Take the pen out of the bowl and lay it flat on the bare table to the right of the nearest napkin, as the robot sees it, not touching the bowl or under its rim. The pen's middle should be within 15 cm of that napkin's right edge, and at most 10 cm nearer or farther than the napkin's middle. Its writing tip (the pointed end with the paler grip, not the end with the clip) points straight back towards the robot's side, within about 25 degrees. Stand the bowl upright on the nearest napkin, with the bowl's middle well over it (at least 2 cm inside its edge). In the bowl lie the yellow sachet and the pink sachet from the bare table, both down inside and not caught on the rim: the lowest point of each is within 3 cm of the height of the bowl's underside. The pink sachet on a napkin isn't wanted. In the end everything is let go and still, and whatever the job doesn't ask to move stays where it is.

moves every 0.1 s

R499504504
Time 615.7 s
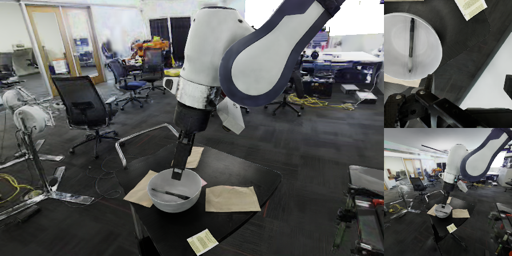C525 R487581365473596501489498401088e601458345

R498508508500501499500
R495519518500503497486
R491527529500505496486
R486537539500506495473
R482544545500507493483
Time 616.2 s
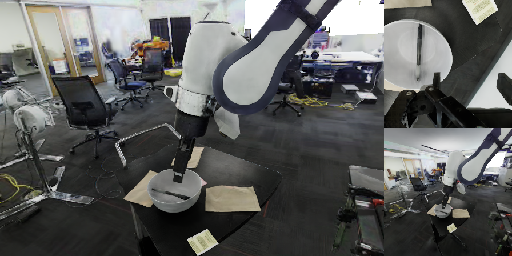C525 R487589371476597501485498401069e597462348

R479548548500507492472
R478549550500508492481
R477546548500507493489
R478543545500507493500
R481534537500506494500
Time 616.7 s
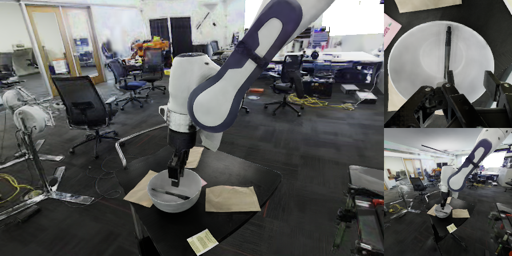C525 R483604386484599502477498403044e585473355

R483526529501505495500
R487515519501503497500
R490506512
R493501508
R496498507
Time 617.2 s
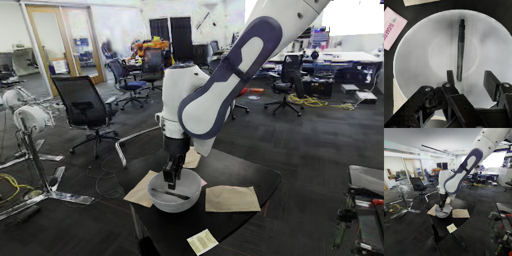C525 R480611391487599502473499404044e580480358

R497498506
R498499506
R498499505
R498501504
R499501502
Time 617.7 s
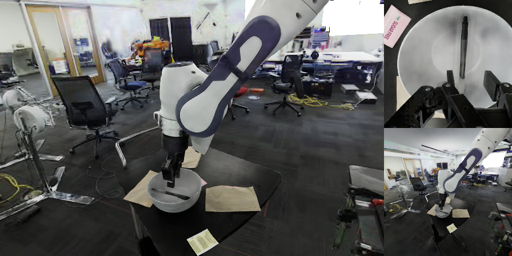C525 R479611393488599503473500404044e579481358

hold
hold
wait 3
R499510500
R498521500
R496533500
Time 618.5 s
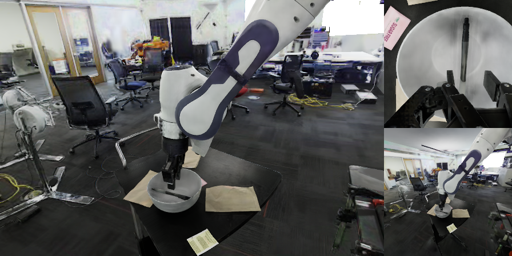C525 R479612393489599503473500404044e579482358

R493542501501499502500
R491536502
R491527502501499503500
R492514502
R492504502
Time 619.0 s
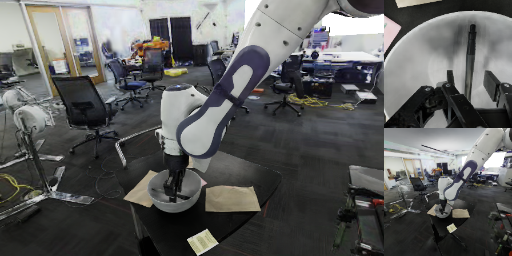C525 R479625393490599502473500404044e575489360

R493499502501500503500
R494498502
R495499501501500502460
R497500501501500502460
R498501500501500501460
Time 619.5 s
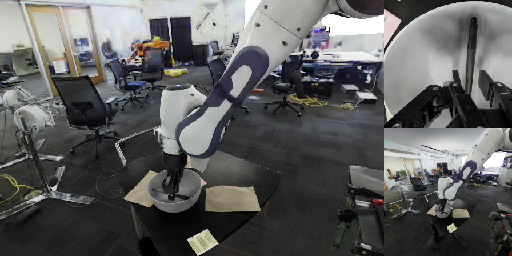C525 R478624393488599503473500404031e574490360

R499502500500500501470
R504494498500500500479
R508486497500500500490
R511470496500500500492
R514454495500500500492
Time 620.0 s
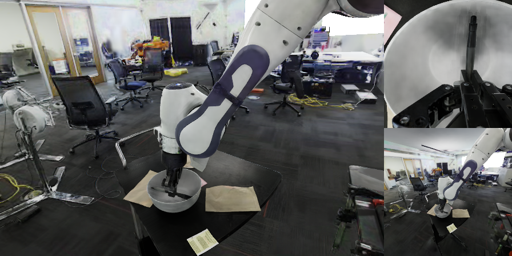C525 R477622394486599504473500404008e575488360

R519446495499503499492
R524443495498506498492
R530456498496515497492
R534470500495523497492
R538484504493533497492
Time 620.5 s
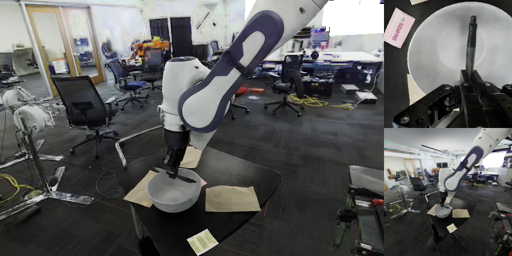C525 R480607396485599505459499409008e581479357

R540492505492539497492
R542495508491547498492
R543495509490553498492
R546493512490559498492
R547492513490564498492
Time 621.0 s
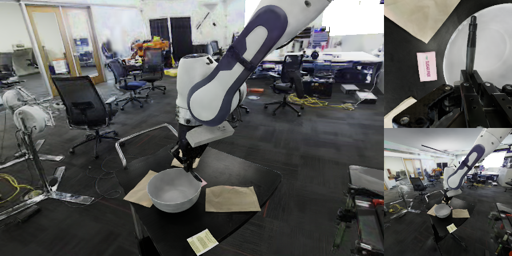C525 R491607404489599505413493451008e583475355

R549492513490568498492
R551492512490570499492
R551493512490572499492
R552494511490573499492
R551494511490573499492
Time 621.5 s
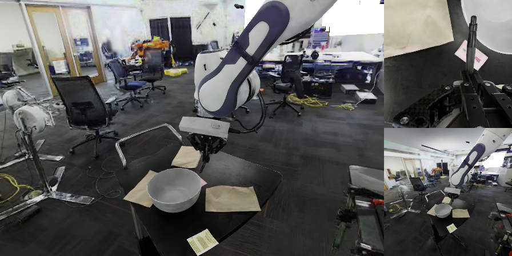C525 R507607415493600506408491539008e585472352

R550494510490573499492
R547496508491571499492
R545499507491568499492
R542510505492564499492
R539520504493560499492
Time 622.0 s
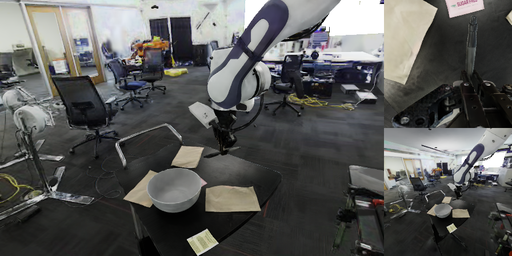C525 R522607425497600505471495595008e585472351

R534533503494554499492
R531543503494549499492
R525547502495540499492
R520547503497533499492
R512541503498523500492
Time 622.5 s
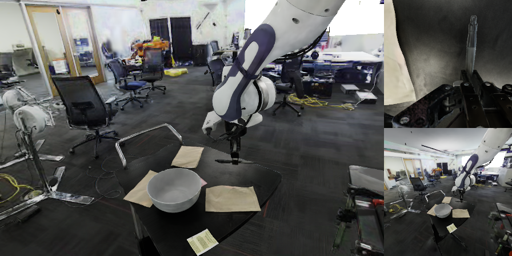C525 R533621427501600502524498597008e580478352

R505534502498516501492
R499525500497510502492
R496519498497506502492
R495512496497504503492
R495508495497503503492
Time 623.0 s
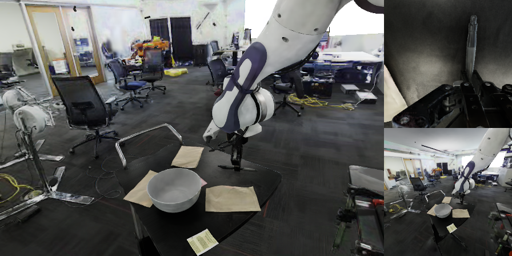C525 R534628429503600503532496595008e576483353

R495506495496503503492
R495505494496503503492
R496504494496503503492
R496505494496503503492
R498504495497502502492
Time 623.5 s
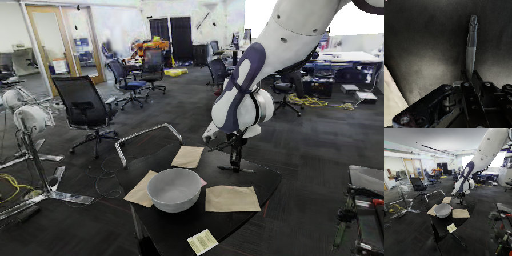C525 R533629428501600502534498594008e576484354

R499502497
R499500498
R499499498
R500499498
R500499498
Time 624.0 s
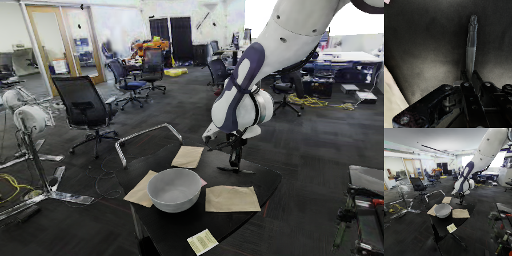C525 R533630428500600501535499594008e576484355

R501499498
hold
hold
hold
hold
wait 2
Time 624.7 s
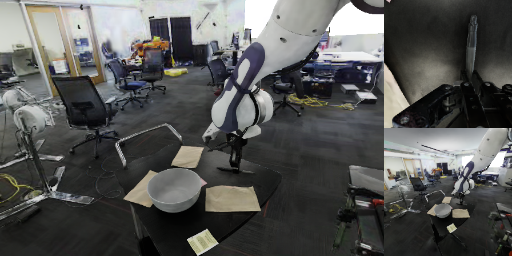C525 R533630428500600500534500594008e576484355

R501498500500500500524
R501498500500500500524
R501496500500500500522
R501494500500500500513
R501481500
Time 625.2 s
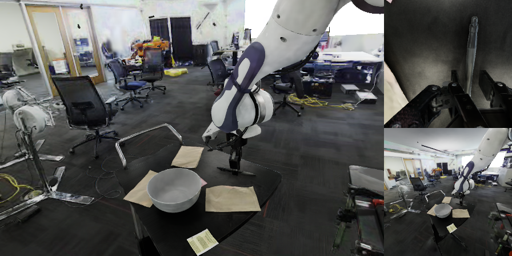C525 R533629428500600500534500594032e577483355

R501468500
R498453495500498500500
R496442489501496499500
R488442475502491499500
R482446463503488499500
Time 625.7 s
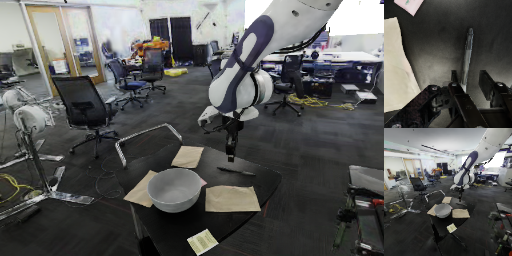C525 R527613426498600500528500596032e581476350

R473464450504484499500
R468479443505481499500
R463492439507478498500
R459499438508476499500
R454501439509474500508
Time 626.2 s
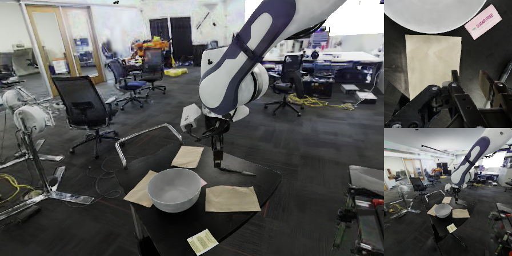C525 R511605403497600503501497600033e584470339

R452502440510474500508
R452501445510474500506
R451501450510475500500
R455502460509478500500
R459504469509480500500
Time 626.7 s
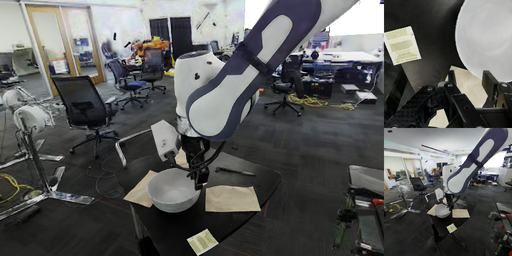C525 R495604379495600509470490595040e583471329

R469508482508486500500
R477510492507490500500
R484516500505494500500
R489521505505496500500
R491521507504497501500
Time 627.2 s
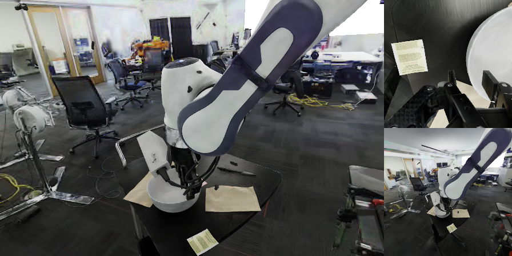C525 R490606374495599511461488591040e580473326

R492520507504498501500
R491515506503498502500
R491510505503499502500
R491507504502499502500
R491505504
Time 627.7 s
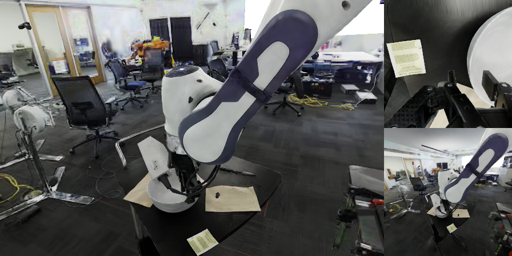C525 R490609374495599513461487591040e579475326

R491505504
R492506504
R493506504
R496505503
R498503502
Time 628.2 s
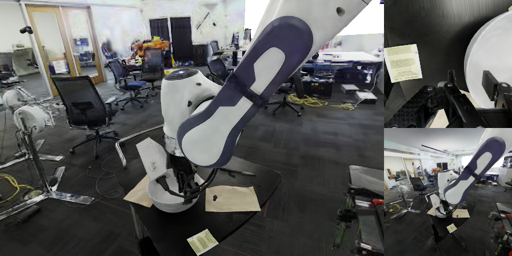C525 R488611375494599513460485591040e578477327

hold
hold
R500498500
R501498500
R501498500
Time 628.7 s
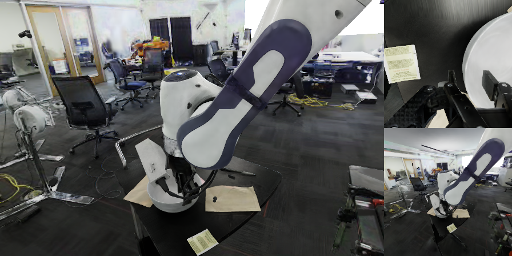C525 R488611376494599514460484590040e577477326

R501499499
R501499499
R501499499
R501499499
R501499499
R501505500
R500512500
R499519501
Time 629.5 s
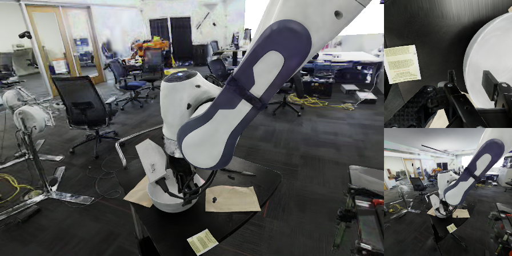C525 R488611375494599514460485590040e577477327

R498526503
R497524504
R495520504
R494513503
R494508501
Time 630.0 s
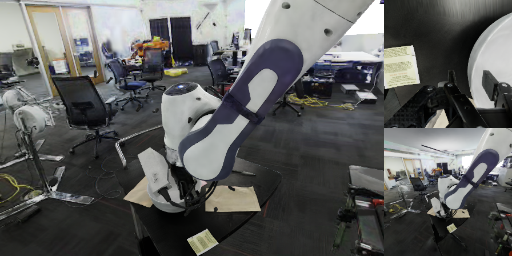C525 R488618376495599514460485590040e574481328

R495505500
R495504500
R496504500500500501460
R496505501500500501460
R497498500500500501464
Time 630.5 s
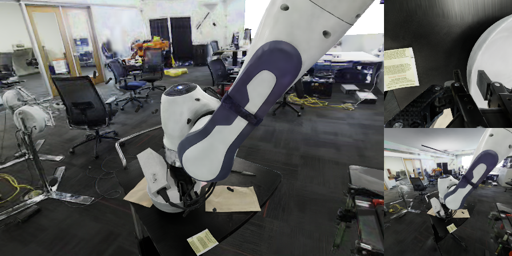C525 R488618376494599515460484590022e574481327

R498491498500500501473
R505478496500500500483
R513468495500500500493
R529466494
R545468493
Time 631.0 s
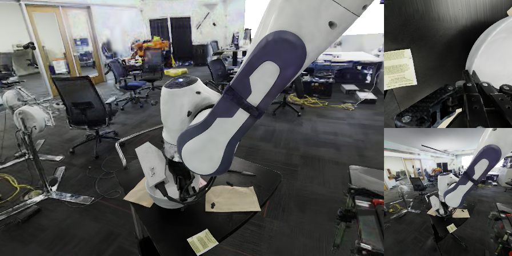C525 R487613376492599515461483590003e576478327

R562476493
R571483494
R577488494
R581490494
R580490493499497499497
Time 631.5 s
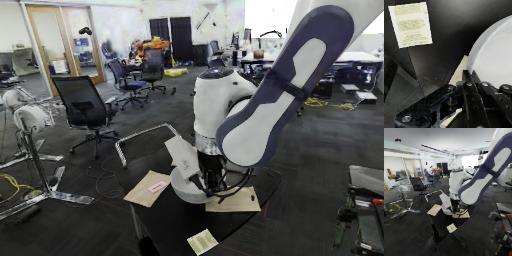C525 R508611377494599516463483591003e586468326

R577489492499497500497
R568489491498497500497
R561489490498497500497
R546494490498497500497
R534498490498496500497
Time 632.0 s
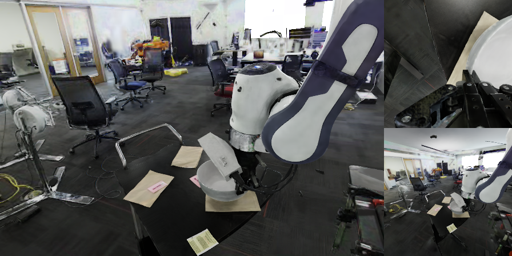C525 R527610377494599515463484591003e595461328

R522507491499496500497
R515515493499497500497
R511519494
R509521497
R508517500
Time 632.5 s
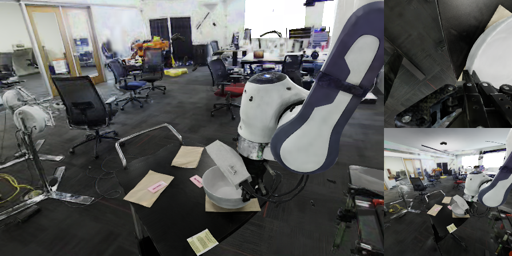C525 R530615374494599514462484591003e593462329

R506513501
R504507500
R503502500
R503501500
R504501499
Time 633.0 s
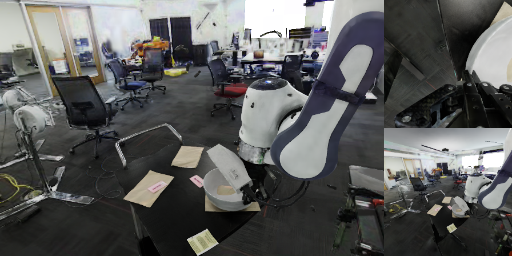C525 R530617375494599515462484591003e592463329

R504501499
R503501499
R503501499
R503501499
R503501499
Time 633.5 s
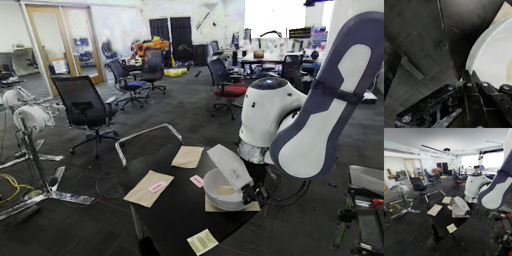C525 R531617375494599514460484590003e592463329

R503501498
R503501498
R503501498
R503501498
R503501498
R503501498
R502501499
R502501499
R502501499
R502500499500500500540
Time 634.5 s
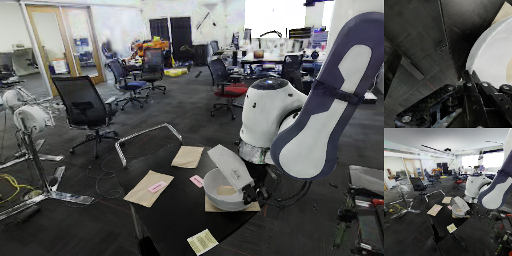C525 R531617375494599514460484590004e591463329

R502500499500500500540
R501500499500500500540
R496497502500500501536
R494489503501500501527
R494482502501500501518
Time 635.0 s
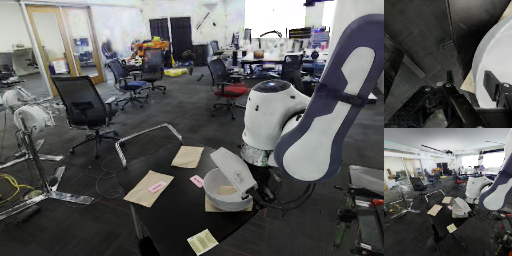C525 R533618374495599514460485590048e592463329

R494470499500500501509
R494460494
R485460485498499499500
R477465478496498499500
R463476473494497497500
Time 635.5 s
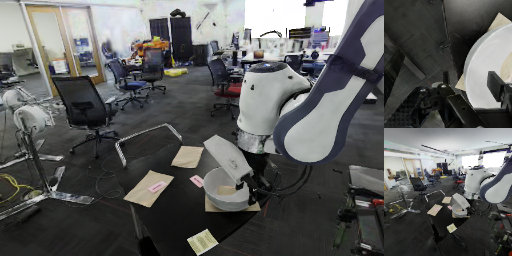C525 R528608370494599512458487590052e598459327

R452485473494496496500
R442495472494495496518
R436504472494495495518
R439524477495495495518
R442541481496495495508
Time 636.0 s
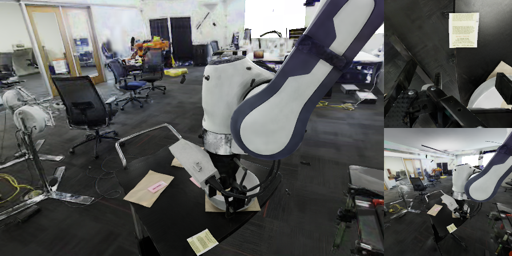C525 R509606357496600502452496588072e593463326

R455555489497496495500
R465562494498497496500
R477557500500498497500
R483548503
R485532504
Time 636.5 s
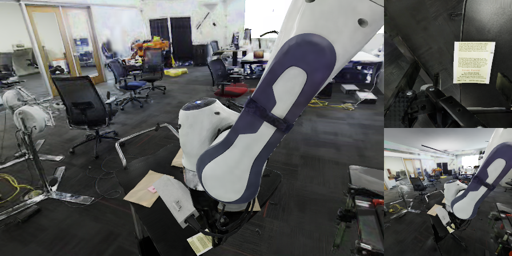C525 R502626354501600499450501587073e578477324

R486520504
R487510504
R488504504
R489501504
R490500503
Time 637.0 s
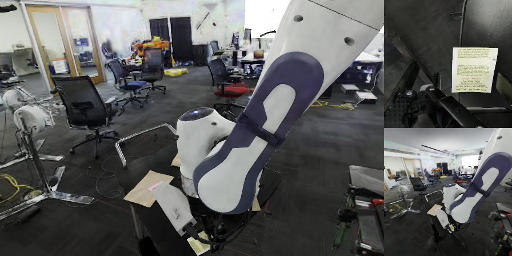C525 R501629354501600500450501586073e575480324

R491501503
R493501503
R495502502
R498502501
hold
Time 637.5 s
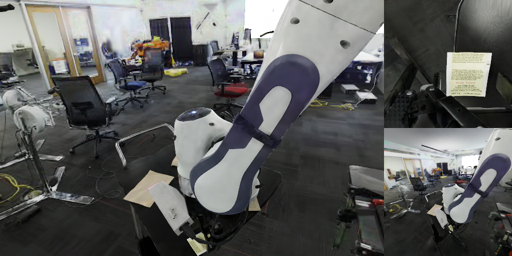C525 R499629355500600500449500586073e574481324

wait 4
R500501500
R500504500
R500507500
R500509500
R500507500500500500492
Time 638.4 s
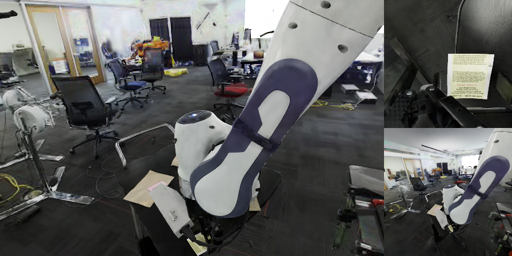C525 R499631355500600500449500586072e574482324

R499505500500500500492
R499502500500500500487
R499501500500500500492
R499500501500500500487
R501501500500500499492
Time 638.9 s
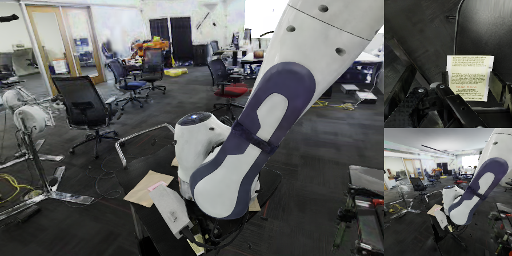C525 R498631355499600500449499586054e573483325

R501501499499500499460
R502501499499500499460
R502493499499500499460
R502486499499500499460
R502468499
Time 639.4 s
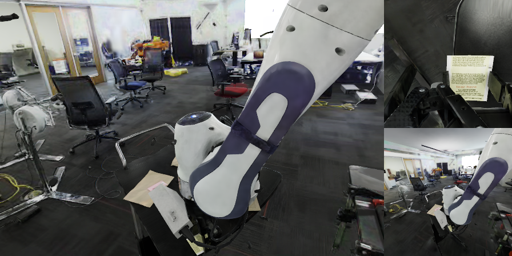C525 R498631355499600500449499586054e574482325

R502451499
R504436500
R506428500
R515435505501497498490
R523445510501494498490
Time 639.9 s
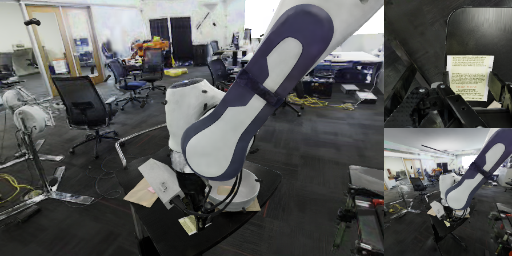C525 R494613356498600499447500585054e581473325

R534464524502485498490
R542479535502476497490
R549488548501467497490
R552492557501462498490
R552492561501459499490
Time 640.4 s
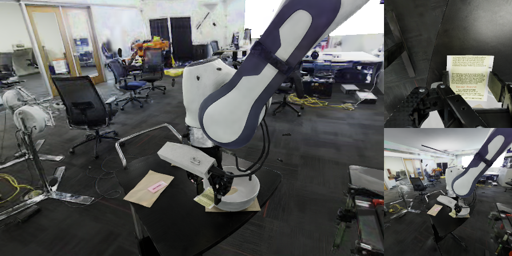C525 R504608369500600500425501566054e586467331

R551491559500457501490
R546491551500460501490
R542491544500462501490
R533496530501471501490
R525503519501478501490
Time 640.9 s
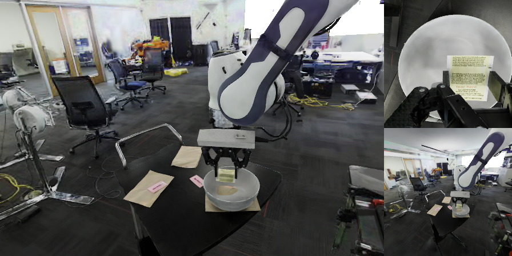C525 R519608392501600499403501524054e591464343

R516519507501487501490
R511533500501492500490
R507543498501496500490
R505549499
R503544501
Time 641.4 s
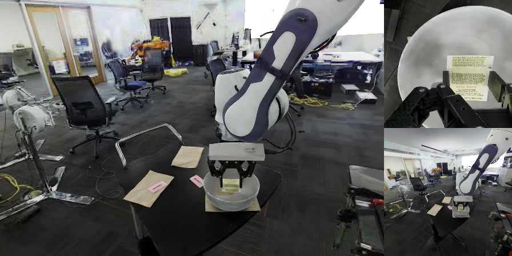C525 R523620392500600499401501512054e587469347

R501536502
R498522504
R497511504
R497503504
R497499503
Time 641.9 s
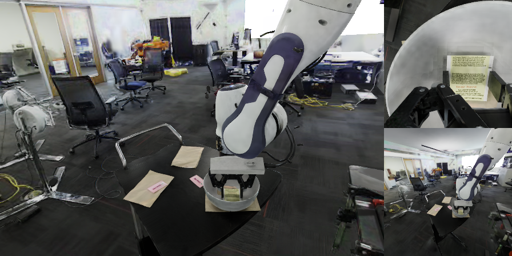C525 R523628393501600499401501512054e582474349

R498498503
R499498502
R499499501
R500499501
hold
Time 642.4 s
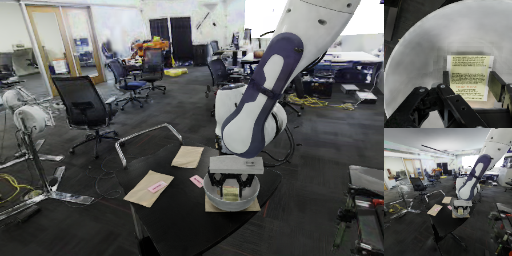C525 R523627393500600499401500512054e582474349

hold
hold
R501499499500500500514
R501499499500500500513
R501491499500500500513
R501484499500500500507
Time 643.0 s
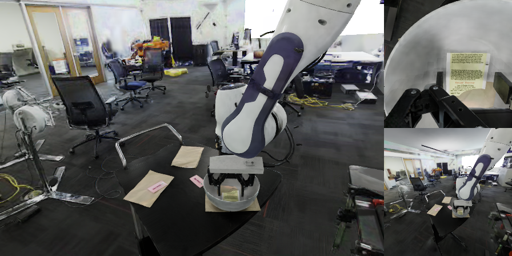C525 R523627393500600500401500512067e582474349

R501467499
R503451499
R501440503500496498500
R500435505500491497500
R490444514500482497500
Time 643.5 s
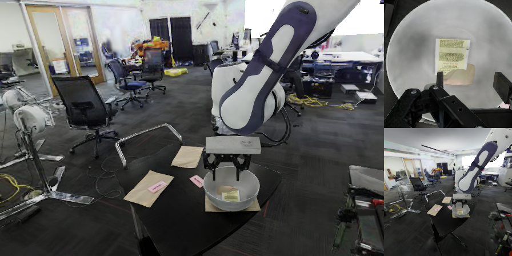C525 R518612396497600500400497507067e589467347

R481456524500474497500
R470474536501467497495
R463489545501462496495
R460500548501461496485
R457507548501461495490
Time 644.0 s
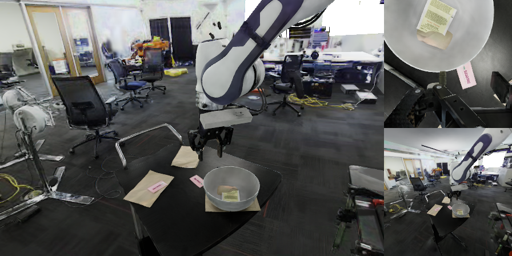C525 R507601408496600499406496465056e589468352

R463518541501467495491
R468525533501473495500
R480540521501483496500
R488551513501490496500
R494556508501495496500
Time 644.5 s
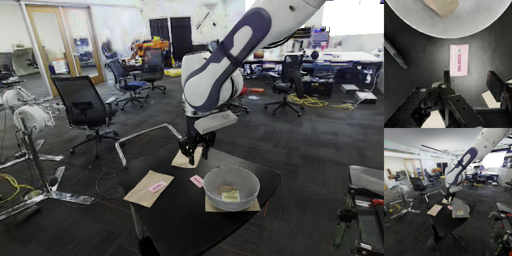C525 R499609416498600498419497442052e582479359

R495557506502497497500
R495548506502498498500
R495540506
R494526506
R494516506
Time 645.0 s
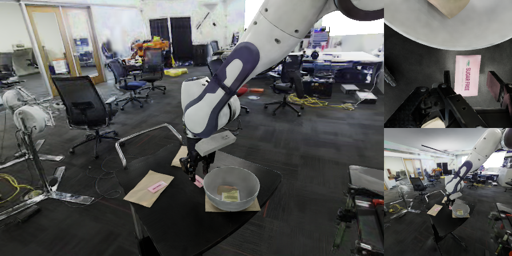C525 R499627417500600499420499440052e576490363

R495507505
R495503504
R496502504
R497502503
R498502503
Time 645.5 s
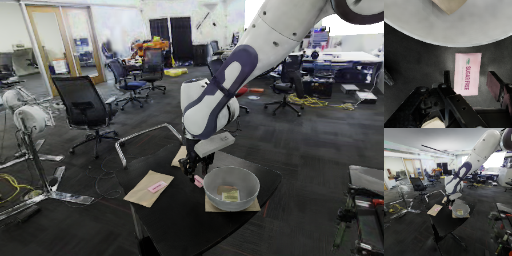C525 R498628417499600499420499440052e575491363

R498503503
R498502502
R499502502
R500501502
hold
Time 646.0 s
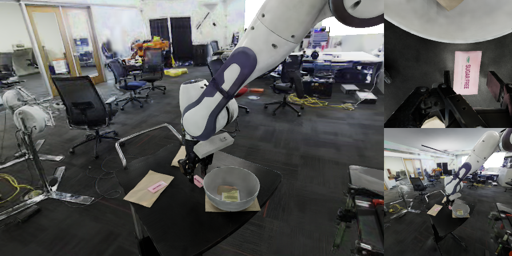C525 R497629418500600500420499440052e575492363

hold
hold
hold
R501499498
R501499498
R501499499
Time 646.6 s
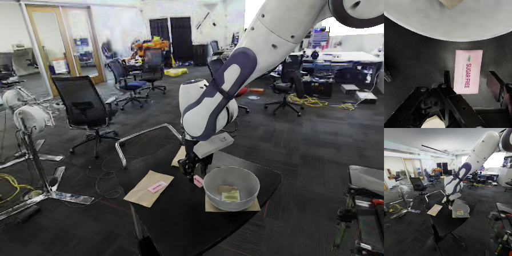C525 R497629418500600500420500439052e575492363

hold
hold
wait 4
R501502500
R501506499
R501509499
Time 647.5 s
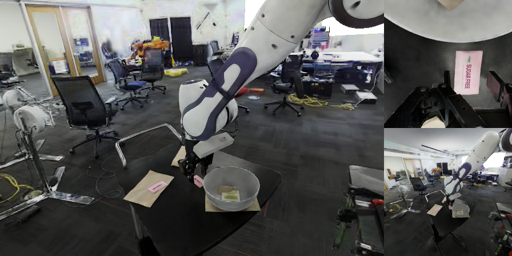C525 R497629418500600500420500440052e575492364

R501512499500499500500
R500511499500499500492
R499508500500499501492
R498505501501499501487
R497504502501499501492
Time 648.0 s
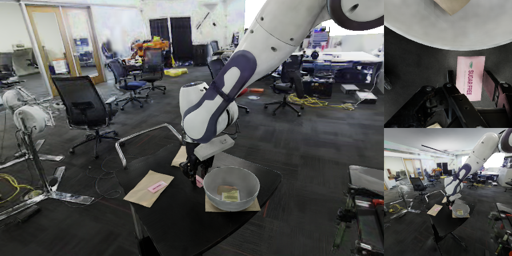C525 R498631417501600499420500440039e574493364

R497503502501499501487
R497503502501499501492
R497503502501499501467
R498504501501499501468
R498496501501499501468
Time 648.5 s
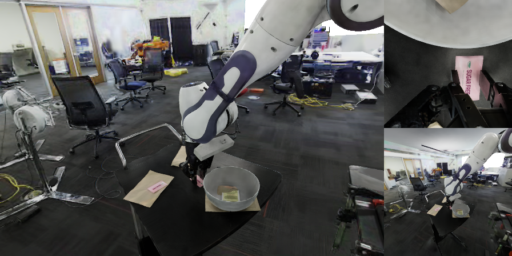C525 R498631418501600500420500440032e574493364

R498488501500499501468
R499470501
R500453500
R503436499
R507424496
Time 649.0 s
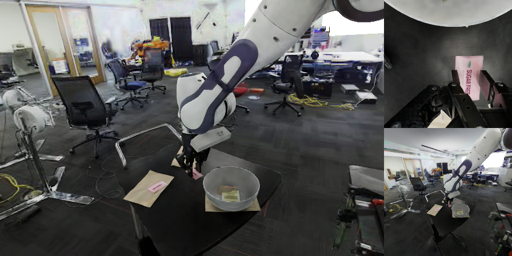C525 R494621419498600501421499439032e576489363

R517424490
R526429483
R540447470499501497490
R550463459499501497490
R560478449499501497490
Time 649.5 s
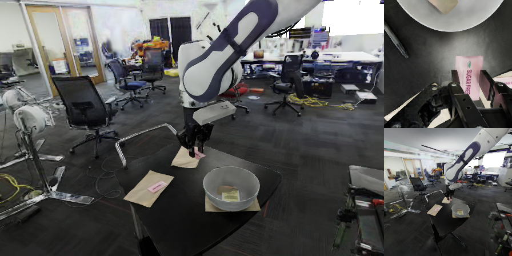C525 R499601415498600500422499438032e585475358

R565486444
R566495445
R565501447
R557517455
R548530463
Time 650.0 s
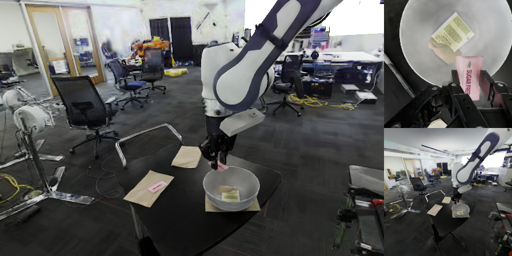C525 R516604398500600500422500437032e593465352

R535542476
R523549485
R513548491
R507546494499503500490
R504536496499503501490
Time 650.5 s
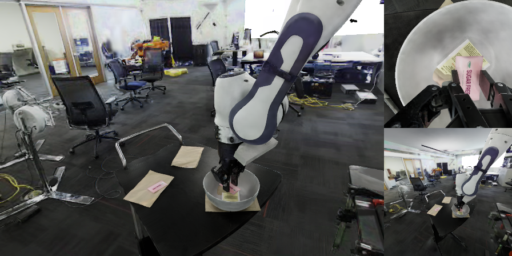C525 R523621394501600501422501437032e589469353

R502525498499503501490
R500513499499503501490
R499504500
R499500499
R500498499
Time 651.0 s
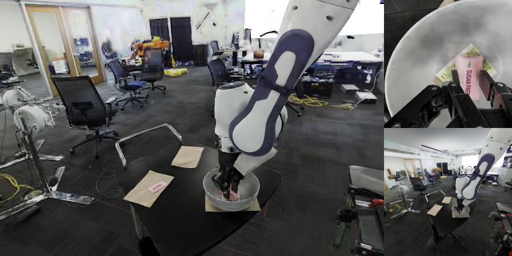C525 R523626394501600501422502437032e585473354

R501498498
R502499498
R502499498
R502499499
R502499499
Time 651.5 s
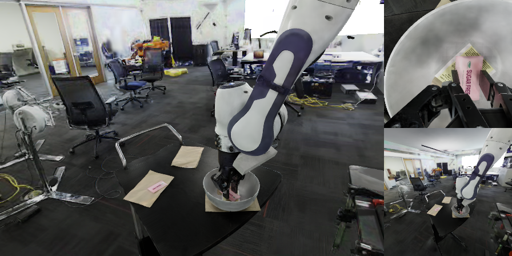C525 R522626394500600500420500440032e585473354

R502499499
R502499499
R502498499
R502499499
R502499499
R502498499
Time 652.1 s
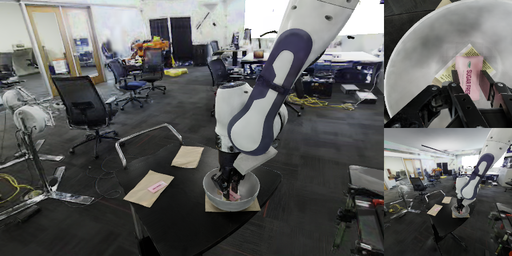C525 R523626393500600500421500439032e585473354

R502498499
R501498500
R501498500
R500498500
hold
hold
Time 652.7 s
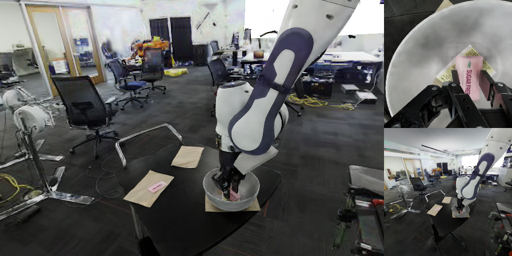C525 R523626393500600500421500439032e585472354

hold
R500500500500499500514
R500500500500499500513
R500492500500500500513
R500485500500500500507
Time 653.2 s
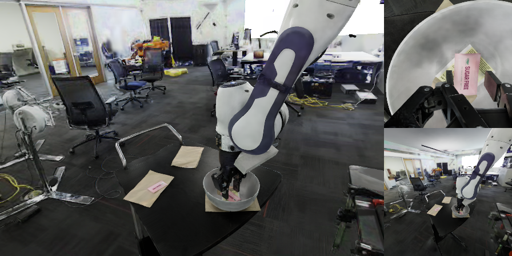C525 R523626393500600500421500439046e586472354

R500468500
R502453500
R505440499
R507432499
R509435499500500497531
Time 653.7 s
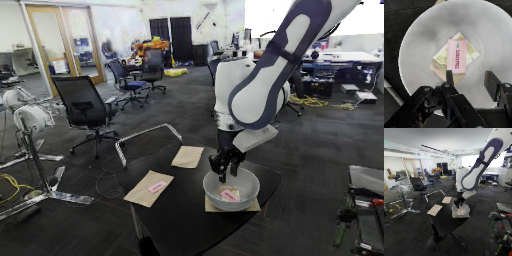C525 R521608394497600499421497438047e595464351

R509442498501501497531
R510460497501501497540
R509477498501501496530
R509491498501501496521
R507498500501502495512
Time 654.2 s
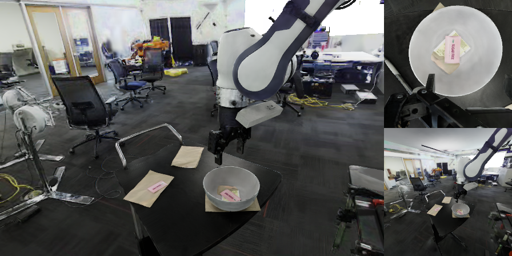C525 R522595393496600499422496438087e604457347

R506501501501502496500
R505501502502502496500
R505501502502501496500
R504500502502501496500
R503500501501501497500
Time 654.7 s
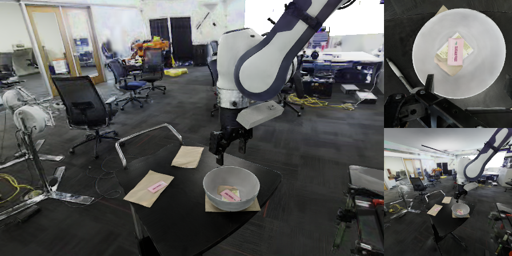C525 R523595393499600499421499438088e604457347

hold
R499499502
R498499502
R498499502
R498499502
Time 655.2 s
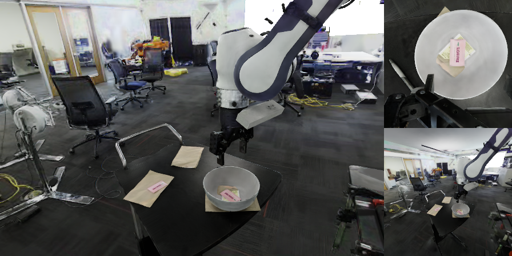C525 R523595393500600500421500439088e604457347

R498500501
hold
hold
hold
hold
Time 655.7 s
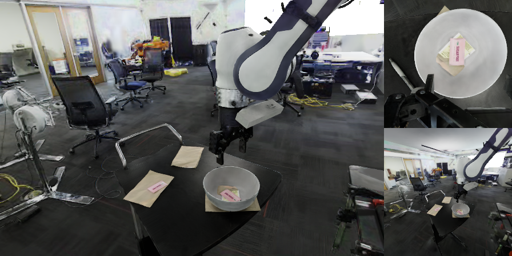C525 R523595393500600500421500439088e604457347

hold
hold
hold
hold
hold
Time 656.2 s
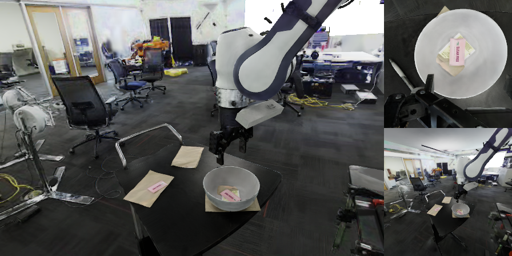C525 R523595393500600500421500439088e604457347

hold
hold
hold
hold
hold
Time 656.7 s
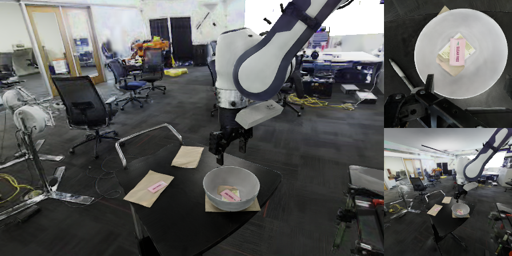C525 R523595393500600500421500439088e604457347

done
